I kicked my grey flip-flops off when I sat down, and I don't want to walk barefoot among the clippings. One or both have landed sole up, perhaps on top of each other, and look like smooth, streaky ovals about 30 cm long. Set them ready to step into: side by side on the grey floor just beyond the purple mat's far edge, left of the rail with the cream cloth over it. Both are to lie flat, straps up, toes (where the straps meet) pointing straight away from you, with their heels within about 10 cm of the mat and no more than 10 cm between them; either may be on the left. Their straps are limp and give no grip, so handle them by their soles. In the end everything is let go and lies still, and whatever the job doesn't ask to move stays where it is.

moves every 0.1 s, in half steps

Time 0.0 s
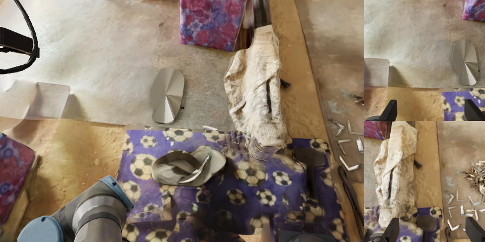C563 R607587319506589545600497491088 L403581335503588548600501491088

R486508503500500503500 L503504503499510504500
R472514505499502507500 L506508509497522506500
R435534513496504510500 L524532536493552515500
R409546519496504513500 L539552563491572520500
R382564526494504511500 L558576588491586525500
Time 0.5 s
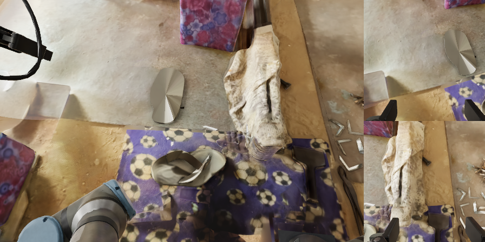C563 R594593321502590543599503489088 L408587343509590543591510459088

R375566527494504511500 L563586598493586524500
R368570528493504510500 L568594604494584520500
R368570528496504510500 L567594605496584518500
R368572528496504510500 L567592605497580517500
R370572527494504508500 L568590604497580517500
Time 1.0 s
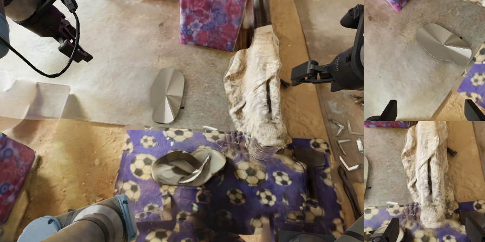C563 R565609327496592539598511486088 L423608366519594529545519413088

R370572527493504507500 L567592603497578514500
R370572527493504507500 L565592604498578513500
R370572527494504508500 L565594604500576511500
R370574527494504508500 L567594605501578510500
R370574527494504506500 L565596604500578508500
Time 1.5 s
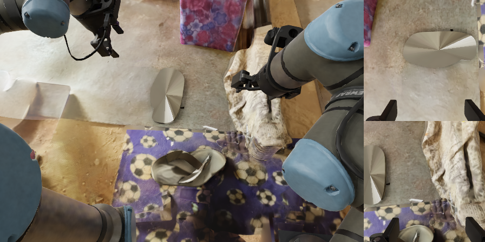C563 R536625333491593535597516482088 L438629389523596516485519403088

R371574526494506506500 L564596602501578507500
R370572527494506506500 L565598601500580506500
R370572527493506507500 L565598598501580504500
R370574527491504506500 L565600598500584503500
R370574527491504506500 L564604597501586501500
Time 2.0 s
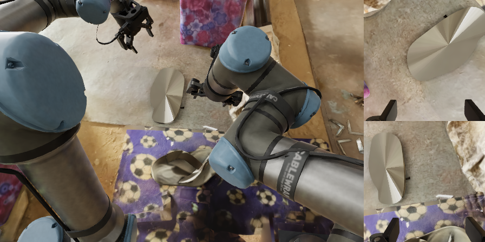C563 R507642339489595530596519477088 L453651411525597501430518431088

R372576527493504504500 L556602588500588500500
R371576528493504504500 L550598577500588497500
R372580527493506504500 L531572548500568497500
R372580527493506504500 L518548527500548497500
R385580523493506504500 L506520506500520500500
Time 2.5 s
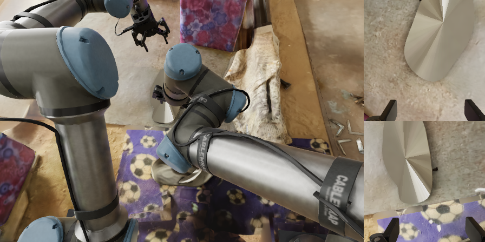C563 R479659345487596525594520472088 L461667423523597488405520477088

R394578520491506503500 L504508504500508500500
R426562513491506503500
R452548508493504501500
R484522504
R493510504
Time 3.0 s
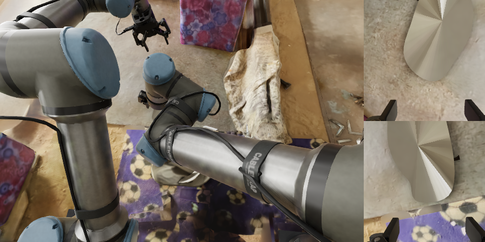C563 R466671347486597520593520468088 L461667424523597488404520478088

hold
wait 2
R496514501499500499500 L501516499501500504500
R494526500496500496500 L504528499504500507500
R486564500487500490500 L513566496511500517500
R483588500482498487500 L518590496517500523500
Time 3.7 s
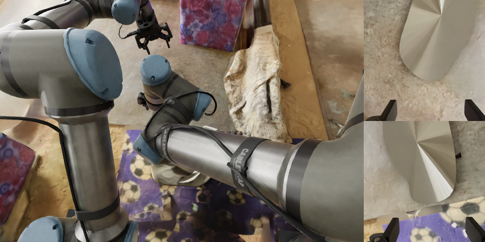C563 R465677348490598516593515468088 L462675424517598492403515479088

R480612500479498484500 L524614493520498528500
R483614500479498484500 L523616495520498528500
R486598500485500487500 L517600495514500520500
R490580501490500493500 L510582496510500513500
R500554506 L504556493
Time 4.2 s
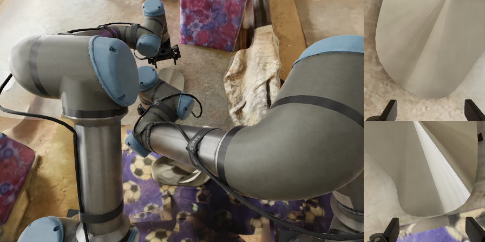C563 R462699348499600504595503467088 L466697423501600504402501479088

R503542511 L506544486
R507522516 L504524482
R504512516 L504514482
R504502513 L503504489
R503502509 L503496494
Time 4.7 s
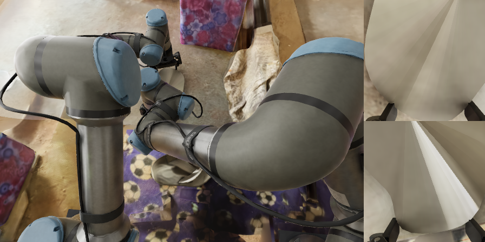C563 R462703351499600504595503467088 L467702419500600504402501479088

L501494499
L501494499
L501496499
L501496499
L501496499
L501496499
L501496499
L501496499
L501496499
L501496499
L501496499
L501496499
L501496499
R500498503501500499493 L501494499500500500461
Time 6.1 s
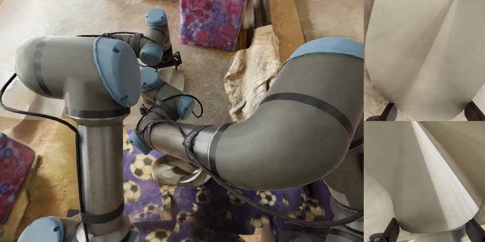C563 R462703351499600503595502467088 L467702419500600504402501479088

R500498503501500499493 L501494499500500500461
R501496501501500499493 L501492499500500500461
R501494504 L501494496499502501462
R501490504 L501492496499502501463
R501488504 L501490499499502501463
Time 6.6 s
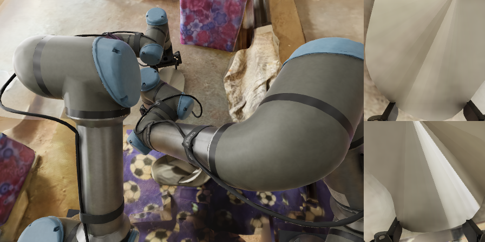C563 R462703350499600503595502468081 L467701419500600504402501479085

R501478504 L500482497
R503472503 L501474496
R517468486501492501500 L497470480500492500490
R530472471501486501500 L493476465500486500490
R544476451501476501500 L491482445499476501490
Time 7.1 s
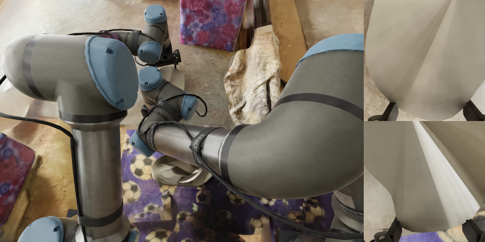C563 R466698346499600503596502473081 L466696416500600504404501473085

R547478445501474501500 L489486438497474500490
R554482441500472503500 L488488428497472500490
R554484441500472503500 L489490426497472500490
R554486441500470503500 L488492425499472501490
R556486443500470500500 L488494422499470501490
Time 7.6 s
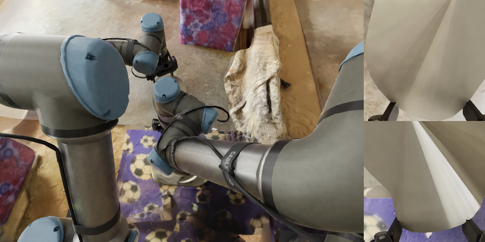C563 R479696333498600502600503495081 L463694401498600502412500453084

R556486443500470500500 L491492419499470501490
R557486444499470501500 L491492416497470500490
R556486445500470503500 L492492415497470500490
R556488445500470503500 L494492414500470500490
R553488448501470501500 L494492414500470500490
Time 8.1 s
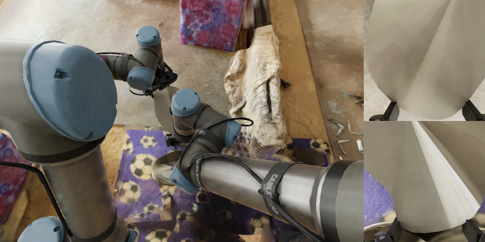C563 R492694320497600500598503518081 L461693382497600501426499433083

R554488450501468501500 L495492412499472501490
R551488452499470501500 L494494414497472500490
R550488454499470501500 L497494414497472500490
R547490457499472501500 L498494415499472499490
R549490458501472501500 L499492414500472500490
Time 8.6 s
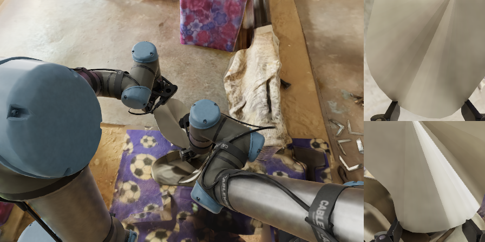C563 R504692309497600498592503540081 L459692363497600499442497418080

R546490461500472503500 L501494412500472500467
R544490462499472501500 L501494412500472500469
R543490464499472501500 L502494414499474499469
R541490465500472500500 L505494414499474499470
R540490466500472500500 L505494414499474499490
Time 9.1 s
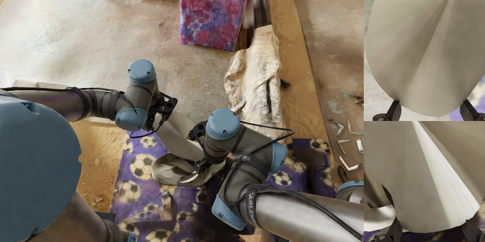C563 R515691300498600496581504559081 L459692344498600498461497408078

R539492468500472500500 L507496412499474499490
R537492469500474503500 L508496414499474499490
R536494468500474503500 L509498415499474499490
R531498472499476501500 L509500421499476499490
R529500475500478500500 L509502427499480499490
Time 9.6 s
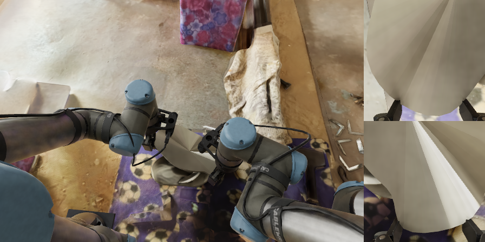C563 R523690293499600495568505573081 L460692325499600496481496402077

R521508482500484500500 L509510446500486500490
R513514487501488501500 L507516462500490500490
R503518494501494501500 L503520483
R499518499 L503518492
R497510500 L504512499
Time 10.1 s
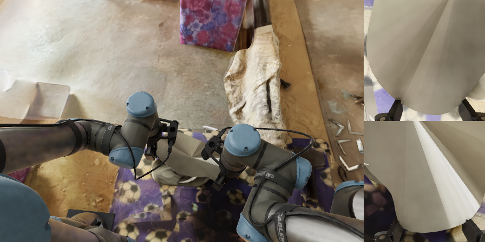C563 R526693291499600495563505578081 L461695319499600496487496401076

R499506501 L504508499
R497502503 L501502499
R496500501 L501502499
R496500501
R496498501
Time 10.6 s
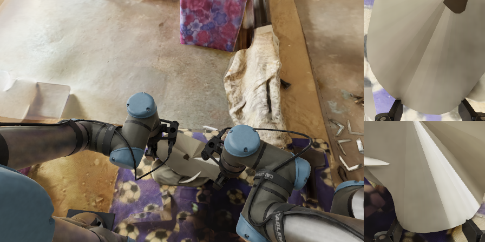C563 R526694291499600495563505578081 L461696319499600496487496401075

R496498501
R496498501
R496498501
R496498501
R496498501
R496498501
R496498501
R496498501
R496498501
R496498501500500500507 L503500500500500500514
R496498501500500500507 L503500500500500500513
R496498501500500500507 L501498499500500500513
L503498500501500499508
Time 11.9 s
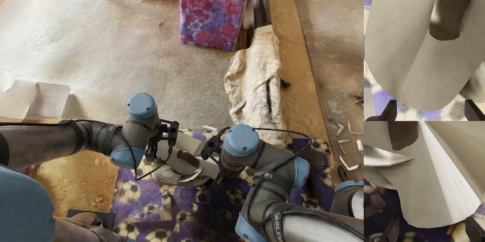C563 R526694291499600495563505578088 L461696319499600496487495401088

R501498499 L499498501
R504498499 L496498501
R511496494 L489494503
R516494493 L484492504
R523484492 L477484505
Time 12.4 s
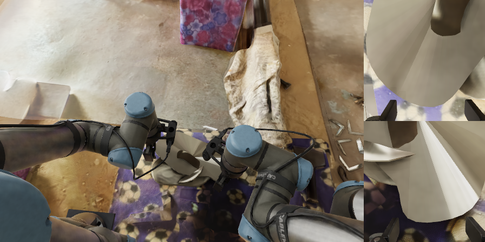C563 R527693290499600495563505578088 L459695319499600496487496401088

R526476492 L473476507
R530464490 L470464507
R530460490 L469460505
R523466495 L477464505
R517476497 L483472505
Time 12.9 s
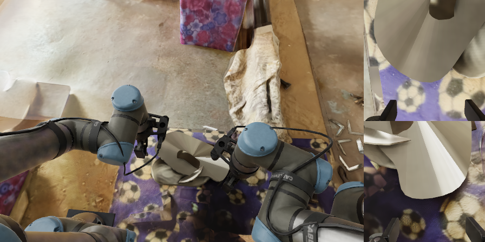C563 R533686289499600495563505578088 L454688320499600496487496401088

R509488497 L493486504
R504492499 L494492503
hold
hold
hold
hold
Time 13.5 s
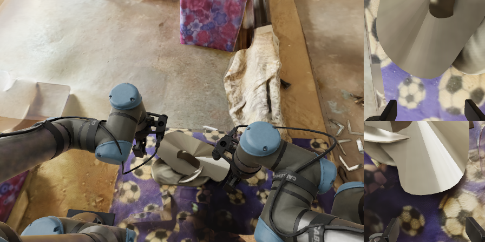C563 R533685288499600495563505578088 L453687320499600496487496401088

L501484501497500500479
L504470501494502500479
L525436512480504500479
L545414517466506500495
L584414535450506501500
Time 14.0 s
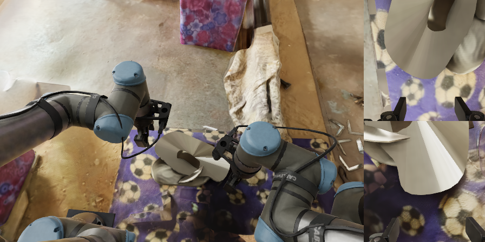C563 R533685288499600495563505578088 L458675323499598482484482403067

L608436542442506504500
L630468552439506506500
L630486552439506509500
L627510552440506511500
L624520552440506514500
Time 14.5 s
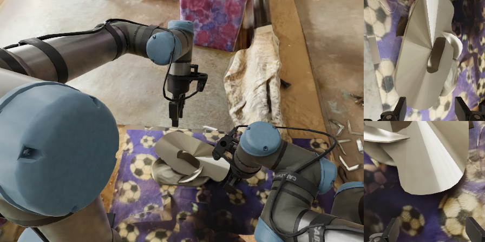C563 R533685288499600495563505578088 L485669334492579439483439423067

L606538542448504515500
L592546536452504516500
L556546520465502512500
L534538512473502510500
L510522499487500504500
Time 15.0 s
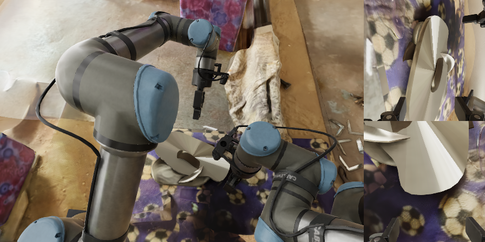C563 R533685288499600495563505578088 L500677340484556419489417445067

L506512500494502503500
hold
hold
hold
hold
L500510494
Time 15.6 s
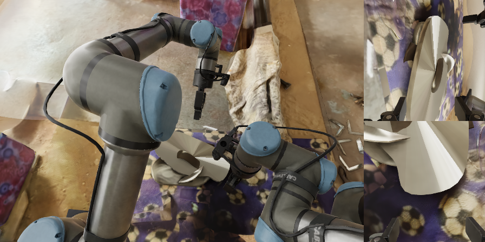C563 R533685288499600495563505578088 L501678340483555418489417446067

L499516490
L497536475
L496550465
L495562449497502500500
L493562448
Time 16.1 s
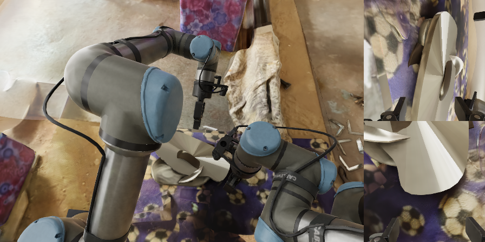C563 R533685288499600495563505578088 L500688333482555418488416447067

L491548439
L489534438
L489510443
L491502453
L493496467
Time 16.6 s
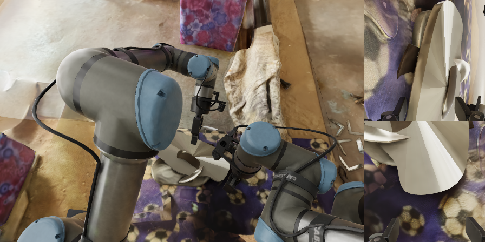C563 R533685288499600495563505578088 L498694321482554418488416447067

L495496474
L497496486
L499496490
L501496496
L500496497
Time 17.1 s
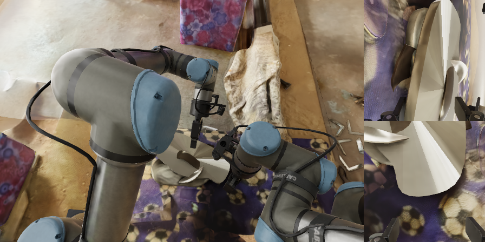C563 R533685288499600495563505578088 L497694318482554418488416447067

hold
hold
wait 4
L500498500499500499460
L500496500499500499460
L500490500499500499460
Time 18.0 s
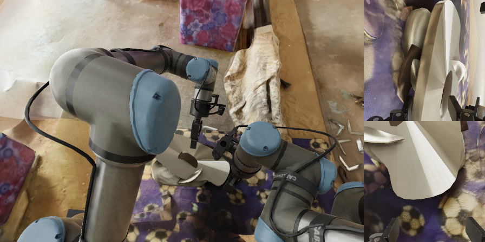C563 R533685288499600495563505578088 L497693318482554418488416448043

L500486500500500500460
L500478497500500500465
L500474497500500500473
L499466493500500500473
L499460490500500500475
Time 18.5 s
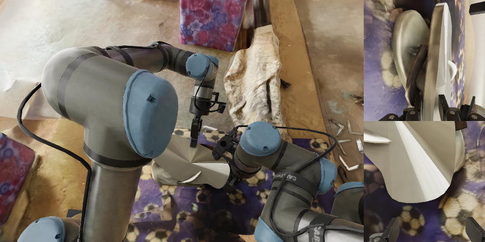C563 R533685288499600495563505578088 L497687317482554417488416448025

L497456489500500500475
L497454486500500500477
L497456486500500500478
L497456486500500500479
L499468490500500500480
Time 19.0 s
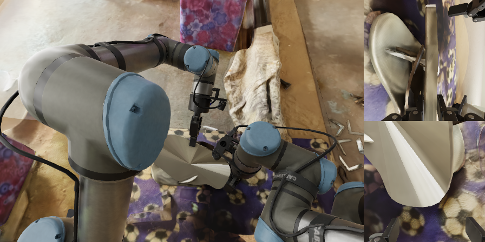C563 R533685288499600495563505578088 L496677315482554418488416448019

L499478493500500500481
L500490497500500500481
L500496497
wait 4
L500494500
L500488500
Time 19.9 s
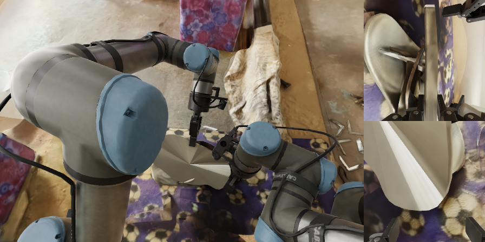C563 R533685288499600495563505578088 L496675314482554417488416448019

L497470506507502499490
L494456511517506497490
L483436531540518489490
L471428545555528485490
L455426572565542475490
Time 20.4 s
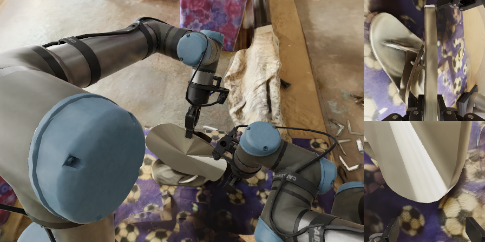C563 R533685288499600495563505578088 L492663320478574436475433431019

L448434584564548474490
L438446600560558467490
L434456607557560467490
L428468615550566460490
L427476619547568457490
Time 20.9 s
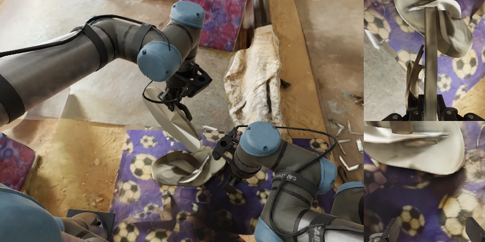C563 R533685288499600495563505578088 L479652343485598485429479432019

L424486622539570451490
L425494624536570448490
L425506624529570444490
L427516619525570442490
L428530615518566438490
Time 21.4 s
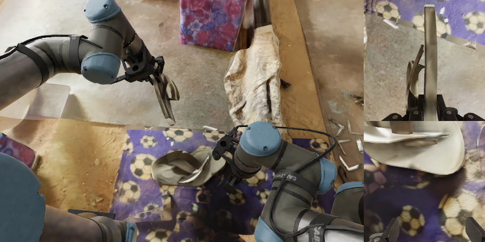C563 R533685288499600495563505578088 L462653370527596507406528480019

L430542611512564438490
L437556604505558434490
L441568594501554432490
L457576570496540439490
L467576552495528449490
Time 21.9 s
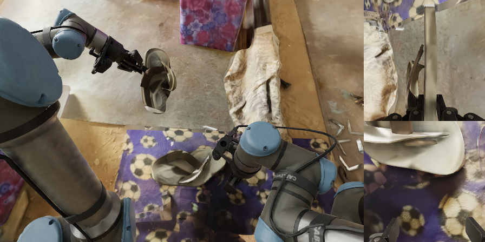C563 R533685288499600495563505578088 L450665390570571490431570516019

L481566527496512470490
L487556518497504486490
L494540506
L496534504
L497522503
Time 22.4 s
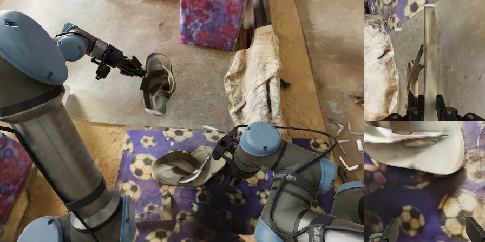C563 R533685288499600495563505578088 L448675393576564486438577517019

L499518501
L499510499
L499506499
L499504499
hold
hold
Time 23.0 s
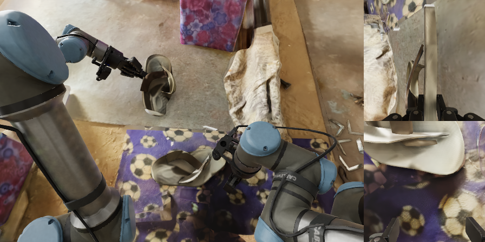C563 R533685288499600495563505578088 L448677393576564486439577517019

L497506500500500500540
L496508501500500500540
L494516503500500500540
L491524503500500500532
L486542506500500500520
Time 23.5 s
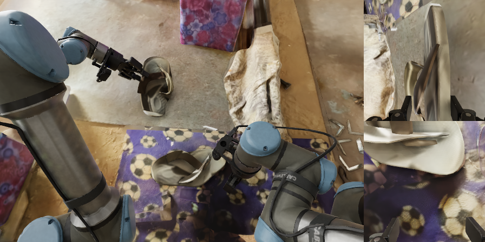C563 R533685288499600495563505578088 L447680393576564486439577517057

L482554507500500500508
L460568514
L443574519
L428516520
L428454518
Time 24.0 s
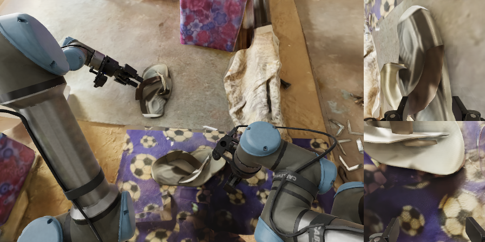C563 R533685288499600495563505578088 L436690396576563486439577517061

L448422512
L470440510
L491470503
L496484504
L499496501
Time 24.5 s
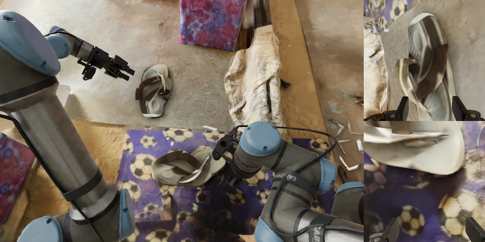C563 R533685288499600495563505578088 L431681398576563486439577517061

hold
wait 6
R499488501500496500500 L500486497496498504527
R499474501500494503500 L501470493490494507527
R496438510499480504500 L510444465473482518527
R493412515499472507500 L518428438462472526515
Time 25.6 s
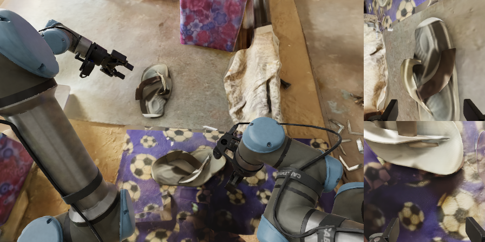C563 R533678289498600494557506582088 L431674394572567485433574505087

R480400539498448510500 L527428398452462536500
R474408553500434514500 L531440380450456538500
R465440570500418517500 L535458365453452541500
R465466573501416518500 L535468362457450539500
R467506569504418518500 L535478359463450539500
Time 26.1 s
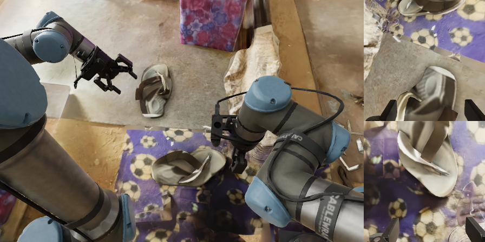C563 R527663302490599491505509599088 L438663367556580481422544457088

R470524563507424518500 L535484359467448538500
R481540538506446514500 L537490358471446536500
R488538523503464509500 L537494358474442537500
R497524503501484504500 L537498358477440534500
R499512501500492500500 L537502360480438534500
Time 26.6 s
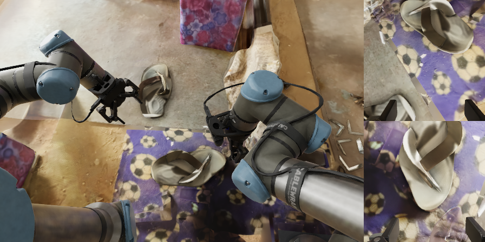C563 R523670309485598490470505595088 L446661335540590484442511419088

L535508359484436532500
L535510359486434534500
L535516359490428532500
L535520362493424530500
L531530380498426527500
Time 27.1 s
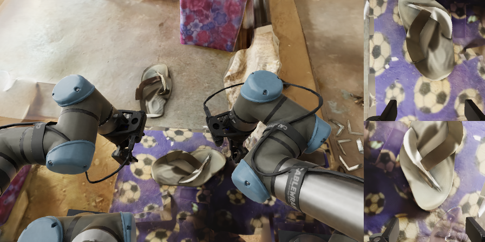C563 R523670309485598490470505595088 L454664304523597493493494400088

L525534400500430523500
L515530441501448516500
L509524466501462510500
L503514492501484504500
L501508493500494500500
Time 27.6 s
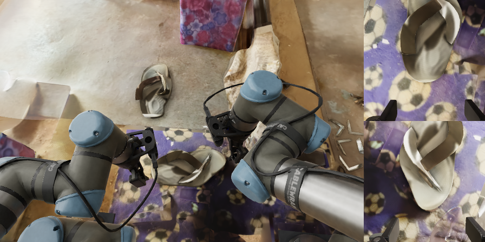C563 R523670309485598490470505595088 L456669294514599500526497404088

hold
hold
hold
hold
R501514499 L501516499499500504500
R503526500501502499500 L501528499497500506500
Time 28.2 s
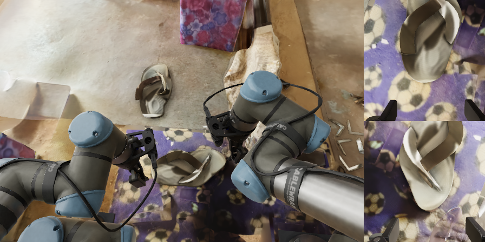C563 R523671309485598490470505595088 L456670294514599500526496403088

R507566499503502494500 L503566500496502513500
R510592499503502492500 L501590501496502516500
R514618497503500489500 L503614500496504518500
R513618499503502489500 L501612501496502518500
R506604497503502492500 L503598500496502513500
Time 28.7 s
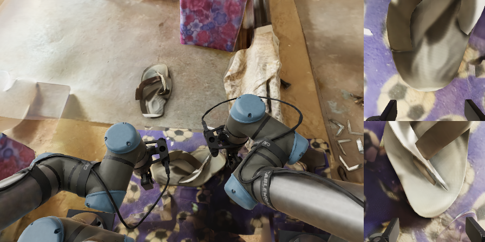C563 R525692309492599493472505596088 L457691294502600497525496403088

R500584497 L501580499497500508500
R486552494 L507554501
R477532491 L513542502
R475512491 L517522503
R479506496 L517512506
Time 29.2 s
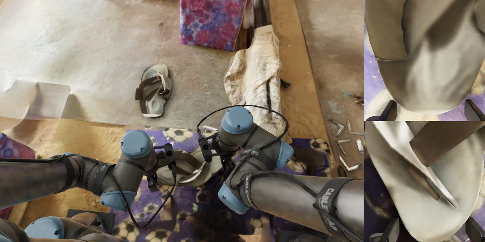C563 R522702308493600493472505596088 L459702294499600496525496403088

R486502497 L513502504
R490500498 L508500506
L504500501
hold
hold
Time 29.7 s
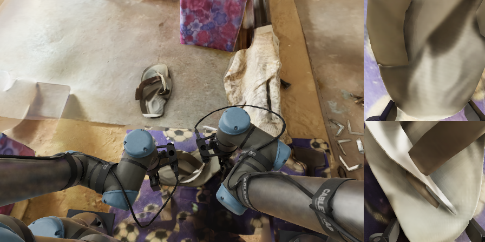C563 R520702308493600493472505596088 L460702295499600496525496403088

hold
hold
R501500499499500499461 L500498500500500500461
R500498500499500499461 L500498500500500500461
R500498500500500500461 L500496500500500500461
R501496499499500501467 L501496501500500500462
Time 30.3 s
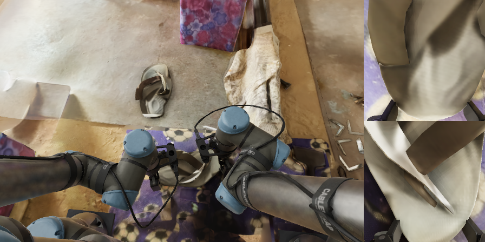C563 R520702308494600493472505596081 L460702295499600496525496403086

R499492499499500501467 L500492503500500500463
R500488500500500500468 L500490503500500500463
R497480503 L500482503
R499474504 L501476504
R497474525500492500490 L504474513501492499490
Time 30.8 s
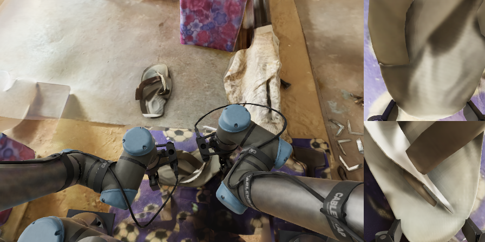C563 R520699308494600493472505596080 L460699295499600495525496403085

R495478547501484501490 L505478520501486499490
R492484572501478501490 L507486530501478499490
R492488578501476501490 L510490533501476499490
R491492585500474500490 L511494537503474500490
R491496585500474500490 L512496535503474500490
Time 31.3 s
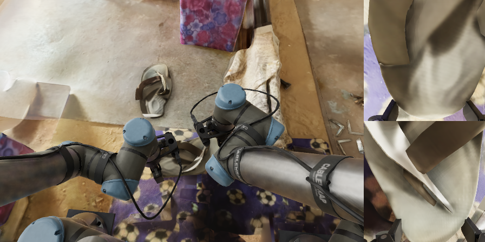C563 R519695324495600492456505590079 L462696301500600496541496409085

R489498586501474499490 L512496535503472500490
R488498585501474499490 L514496537503472497490
R488496585503472500490 L517498537503472497490
R486498583501472501490 L518500538504474496490
R486498583501472501490 L519500540504472496490
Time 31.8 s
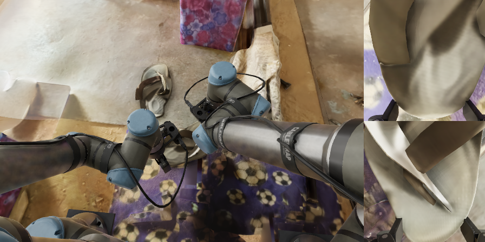C563 R516695343497600493438503578077 L465696308502600498559497419084

R484500583500474500490 L519498540506472494490
R484498583500474500490 L521498541506472494490
R484500583500472500490 L522498543509472494490
R484498583500472500490 L524500544509472494490
R481500583501472499490 L525500546510472493490
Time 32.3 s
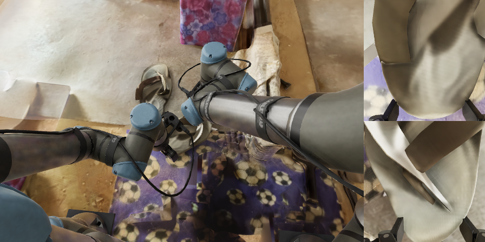C563 R512694362498600493423503563075 L469696317506600504575498434084

R479500582503472500490 L525500546510472493490
R479500582503470500490 L528500546510472493490
R479500582501470501490 L531498548511470494490
R479500582500470500490 L531500551511470494490
R477500582500472500490 L531500554511470494490
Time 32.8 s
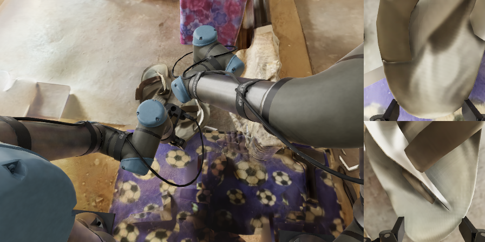C563 R507694380499600494410502544074 L476696327509599514588499453083

R477500582500470500490 L531500554511470494490
R475500580501470501490 L532500555514470494490
R475502580501468501490 L533500557516470496490
R474502579501470501490 L535502561514468497490
R474502582500468500490 L536500563514468497490
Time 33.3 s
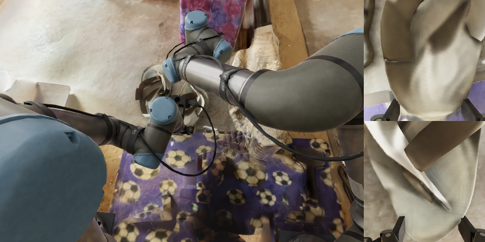C563 R500693399500600495402501522072 L483696340507596526597500475081

R474502579500468500490 L539502565516468499490
R471504579500468500490 L539502568516468499490
R474506573501470501479 L537506567514468500469
R475508569501472501485 L533508563511470500474
R484516549500478500491 L525516546508478500480
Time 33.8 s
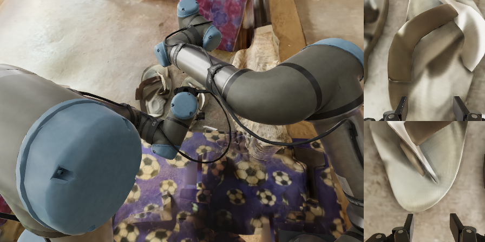C563 R494694415500600495400500498050 L491698354500593537600501499060

R500500500500500500500 L500500500500500500486
R500500500500500500500 L500500500500500500491
R500492500 L493492490
R490496518501494501500 L496494493
R503504497 L496494496
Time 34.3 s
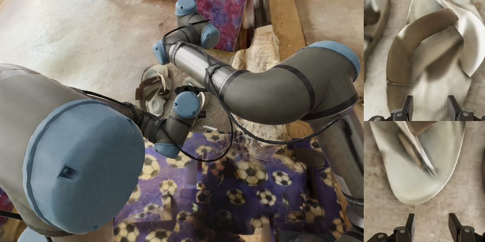C563 R493694416500600496400500496049 L491697354499593537600501500049

hold
hold
hold
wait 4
R501500501500500500539 L499498499500500500539
R503502500500502500539 L499496496500500500539
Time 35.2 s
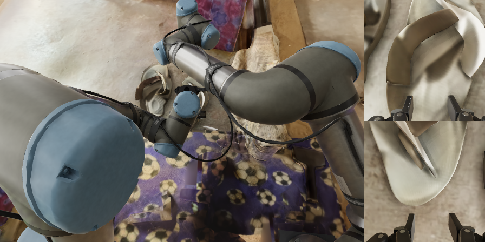C563 R493694416500600495400500497055 L491697354499593538600501500055

R509506497497504500539 L497492489497502500539
R513512496497508500527 L496492479493506501527
R521518490494512500515 L492494463487510501514
R524524488494514500500 L486496452483514503500
R526528480494514500500 L484508440479516501500
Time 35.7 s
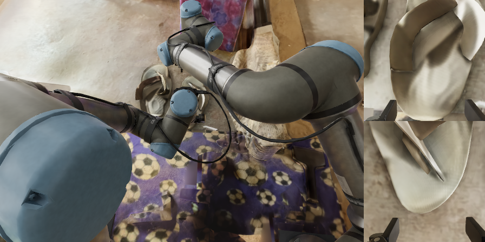C563 R497698414500600492400500504088 L489696347500595530600502494088

R523528475494514500500 L484520438477520503500
R513522468497510500500 L489536460484512501500
R505514468 L494542486493506501500
R497506472 L500536508
R496502479 L503524514
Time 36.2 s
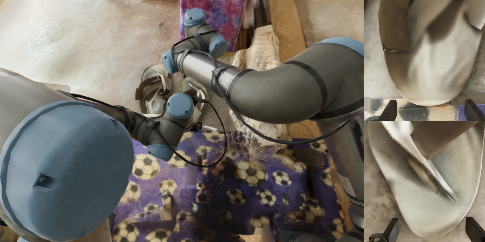C563 R500702408499600491400500510088 L488703342501598521599502487088

R496500487 L504510513
R497500491 L503506509
R499500496
hold
hold
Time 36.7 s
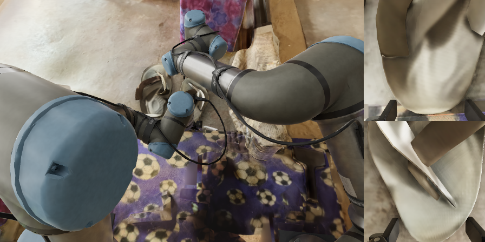C563 R499702407499600491400500510088 L488704344501598522599502487088

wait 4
R497500503 L501500504
R497500506500498500500 L503500509501498499500
R491500514500494500500 L505502520504494499500
R491506520500490500500 L507502527507492499500
R487506527500488500500 L511502534508490500500
R487506530499488499500 L512500533507490499500
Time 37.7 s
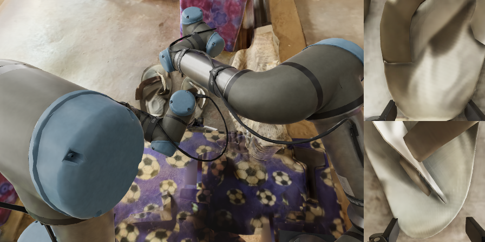C563 R497701411499600491400499504088 L490704349501597525600501492088

R487504532500488497500 L514500534507488499500
R488506534500488497500 L511500534509488497500
R488506531501490499500 L511500531508488500500
R487506527500490500500 L510500527508490500500
R493506518500494500500 L508500520506492500500
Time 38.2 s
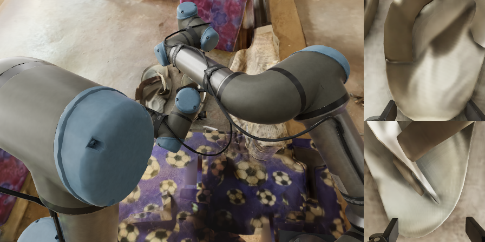C563 R494700418501600492400500496088 L492704356499595531600501501088

R496506510500494500500 L504500513503494500500
R500506503 L503500506
R501506501
R501506501
R501506501
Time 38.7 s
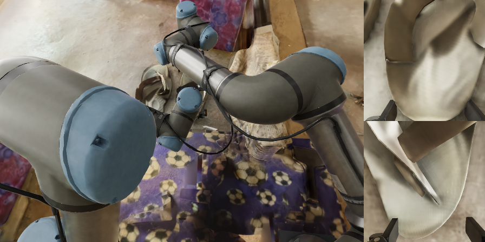C563 R493700419501600492400500494088 L492704357498595532600501503088

R501506499
R501504499
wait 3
R501498499 L503500500
R501492499
R507472496 L510500502501494499500
R513452496 L514500503501492499500
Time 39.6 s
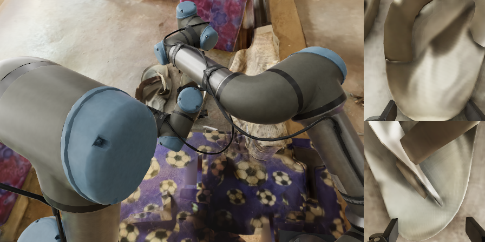C563 R494699418501600492400501494088 L493704357498595532600501504088

R523430492 L520500503501490499500
R530424490 L518500502500492500500
R527436490 L514500500500492500500
R520450495 L510500499
R507474499 L504500499
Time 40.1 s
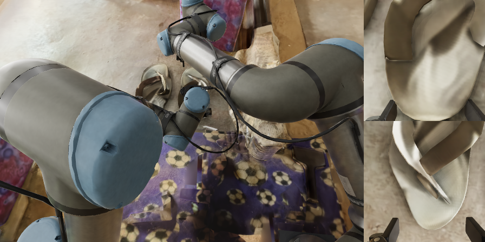C563 R499688416501600492400501494088 L496704357496595532599500510088

R503484500
R499492501
R499492501
R499492501
R499492501
R499494501
R499496501
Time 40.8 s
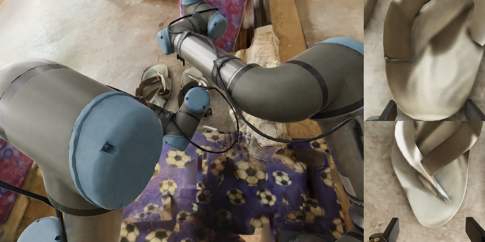C563 R500686416501600492400500494088 L497704357496595532599500510088

hold
hold
R501482499 L500500497
R503466497 L500498494
R514424483 L500494486
R523398472501502499500 L500488477
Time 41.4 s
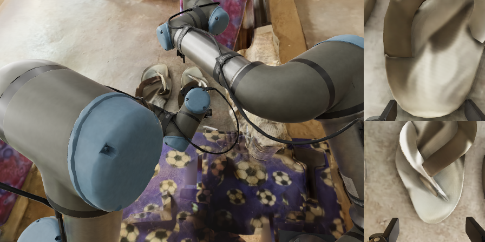C563 R501678414501600492400500494088 L497704356496595532599500510088

R542374448 L500470469
R550374437501504499500 L500456463
R562376423 L488426470500496500500
R564380420501504501500 L478408477499494499500
R570386414 L451384490497488500500
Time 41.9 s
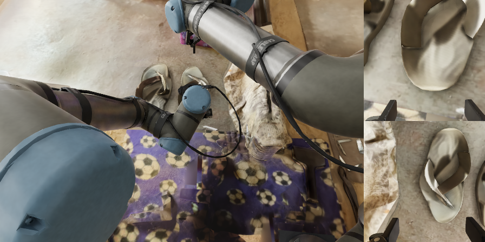C563 R513650399501600493400501496088 L494690349496595531599500512088

R572388410503504500500 L434376495496486499500
R575394407 L415372499494480500500
R577398405501504499500 L409376499494480497500
R577404402 L407388496496478499500
R579408400501504499500 L409396499496478499500
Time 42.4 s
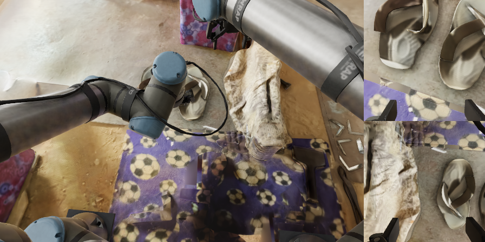C563 R529627378501600495400501498088 L476664348492596526596500527088

R579422400 L431428498496484499500
R577432405503504500500 L450450501497488497500
R557466430 L477480500
R539492454501504501500 L489490500
R516510482
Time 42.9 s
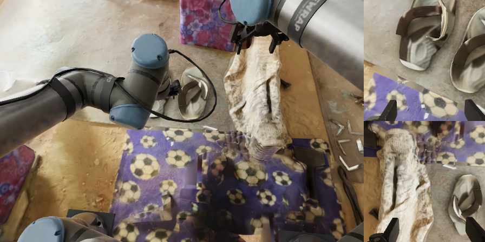C563 R542617362501600496400501501088 L468655348492597524594500533088

R507504493
hold
hold
hold
hold
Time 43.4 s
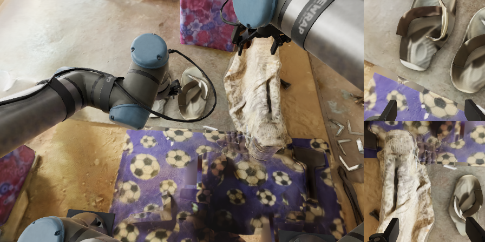C563 R542617361500600496400500501088 L468655348492597524594500533088

hold
hold
hold
hold
hold
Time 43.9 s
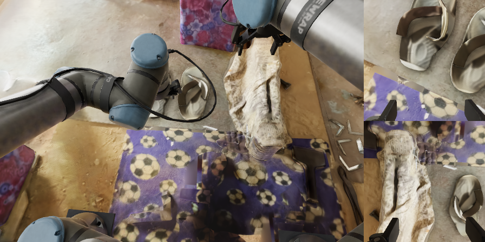C563 R542617361500600496400500501088 L468655348492597524594500533088

hold
hold
hold
hold
hold
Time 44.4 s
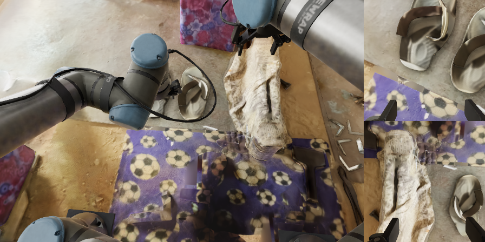C563 R542617361500600496400500501088 L468655348492597524594500533088

done
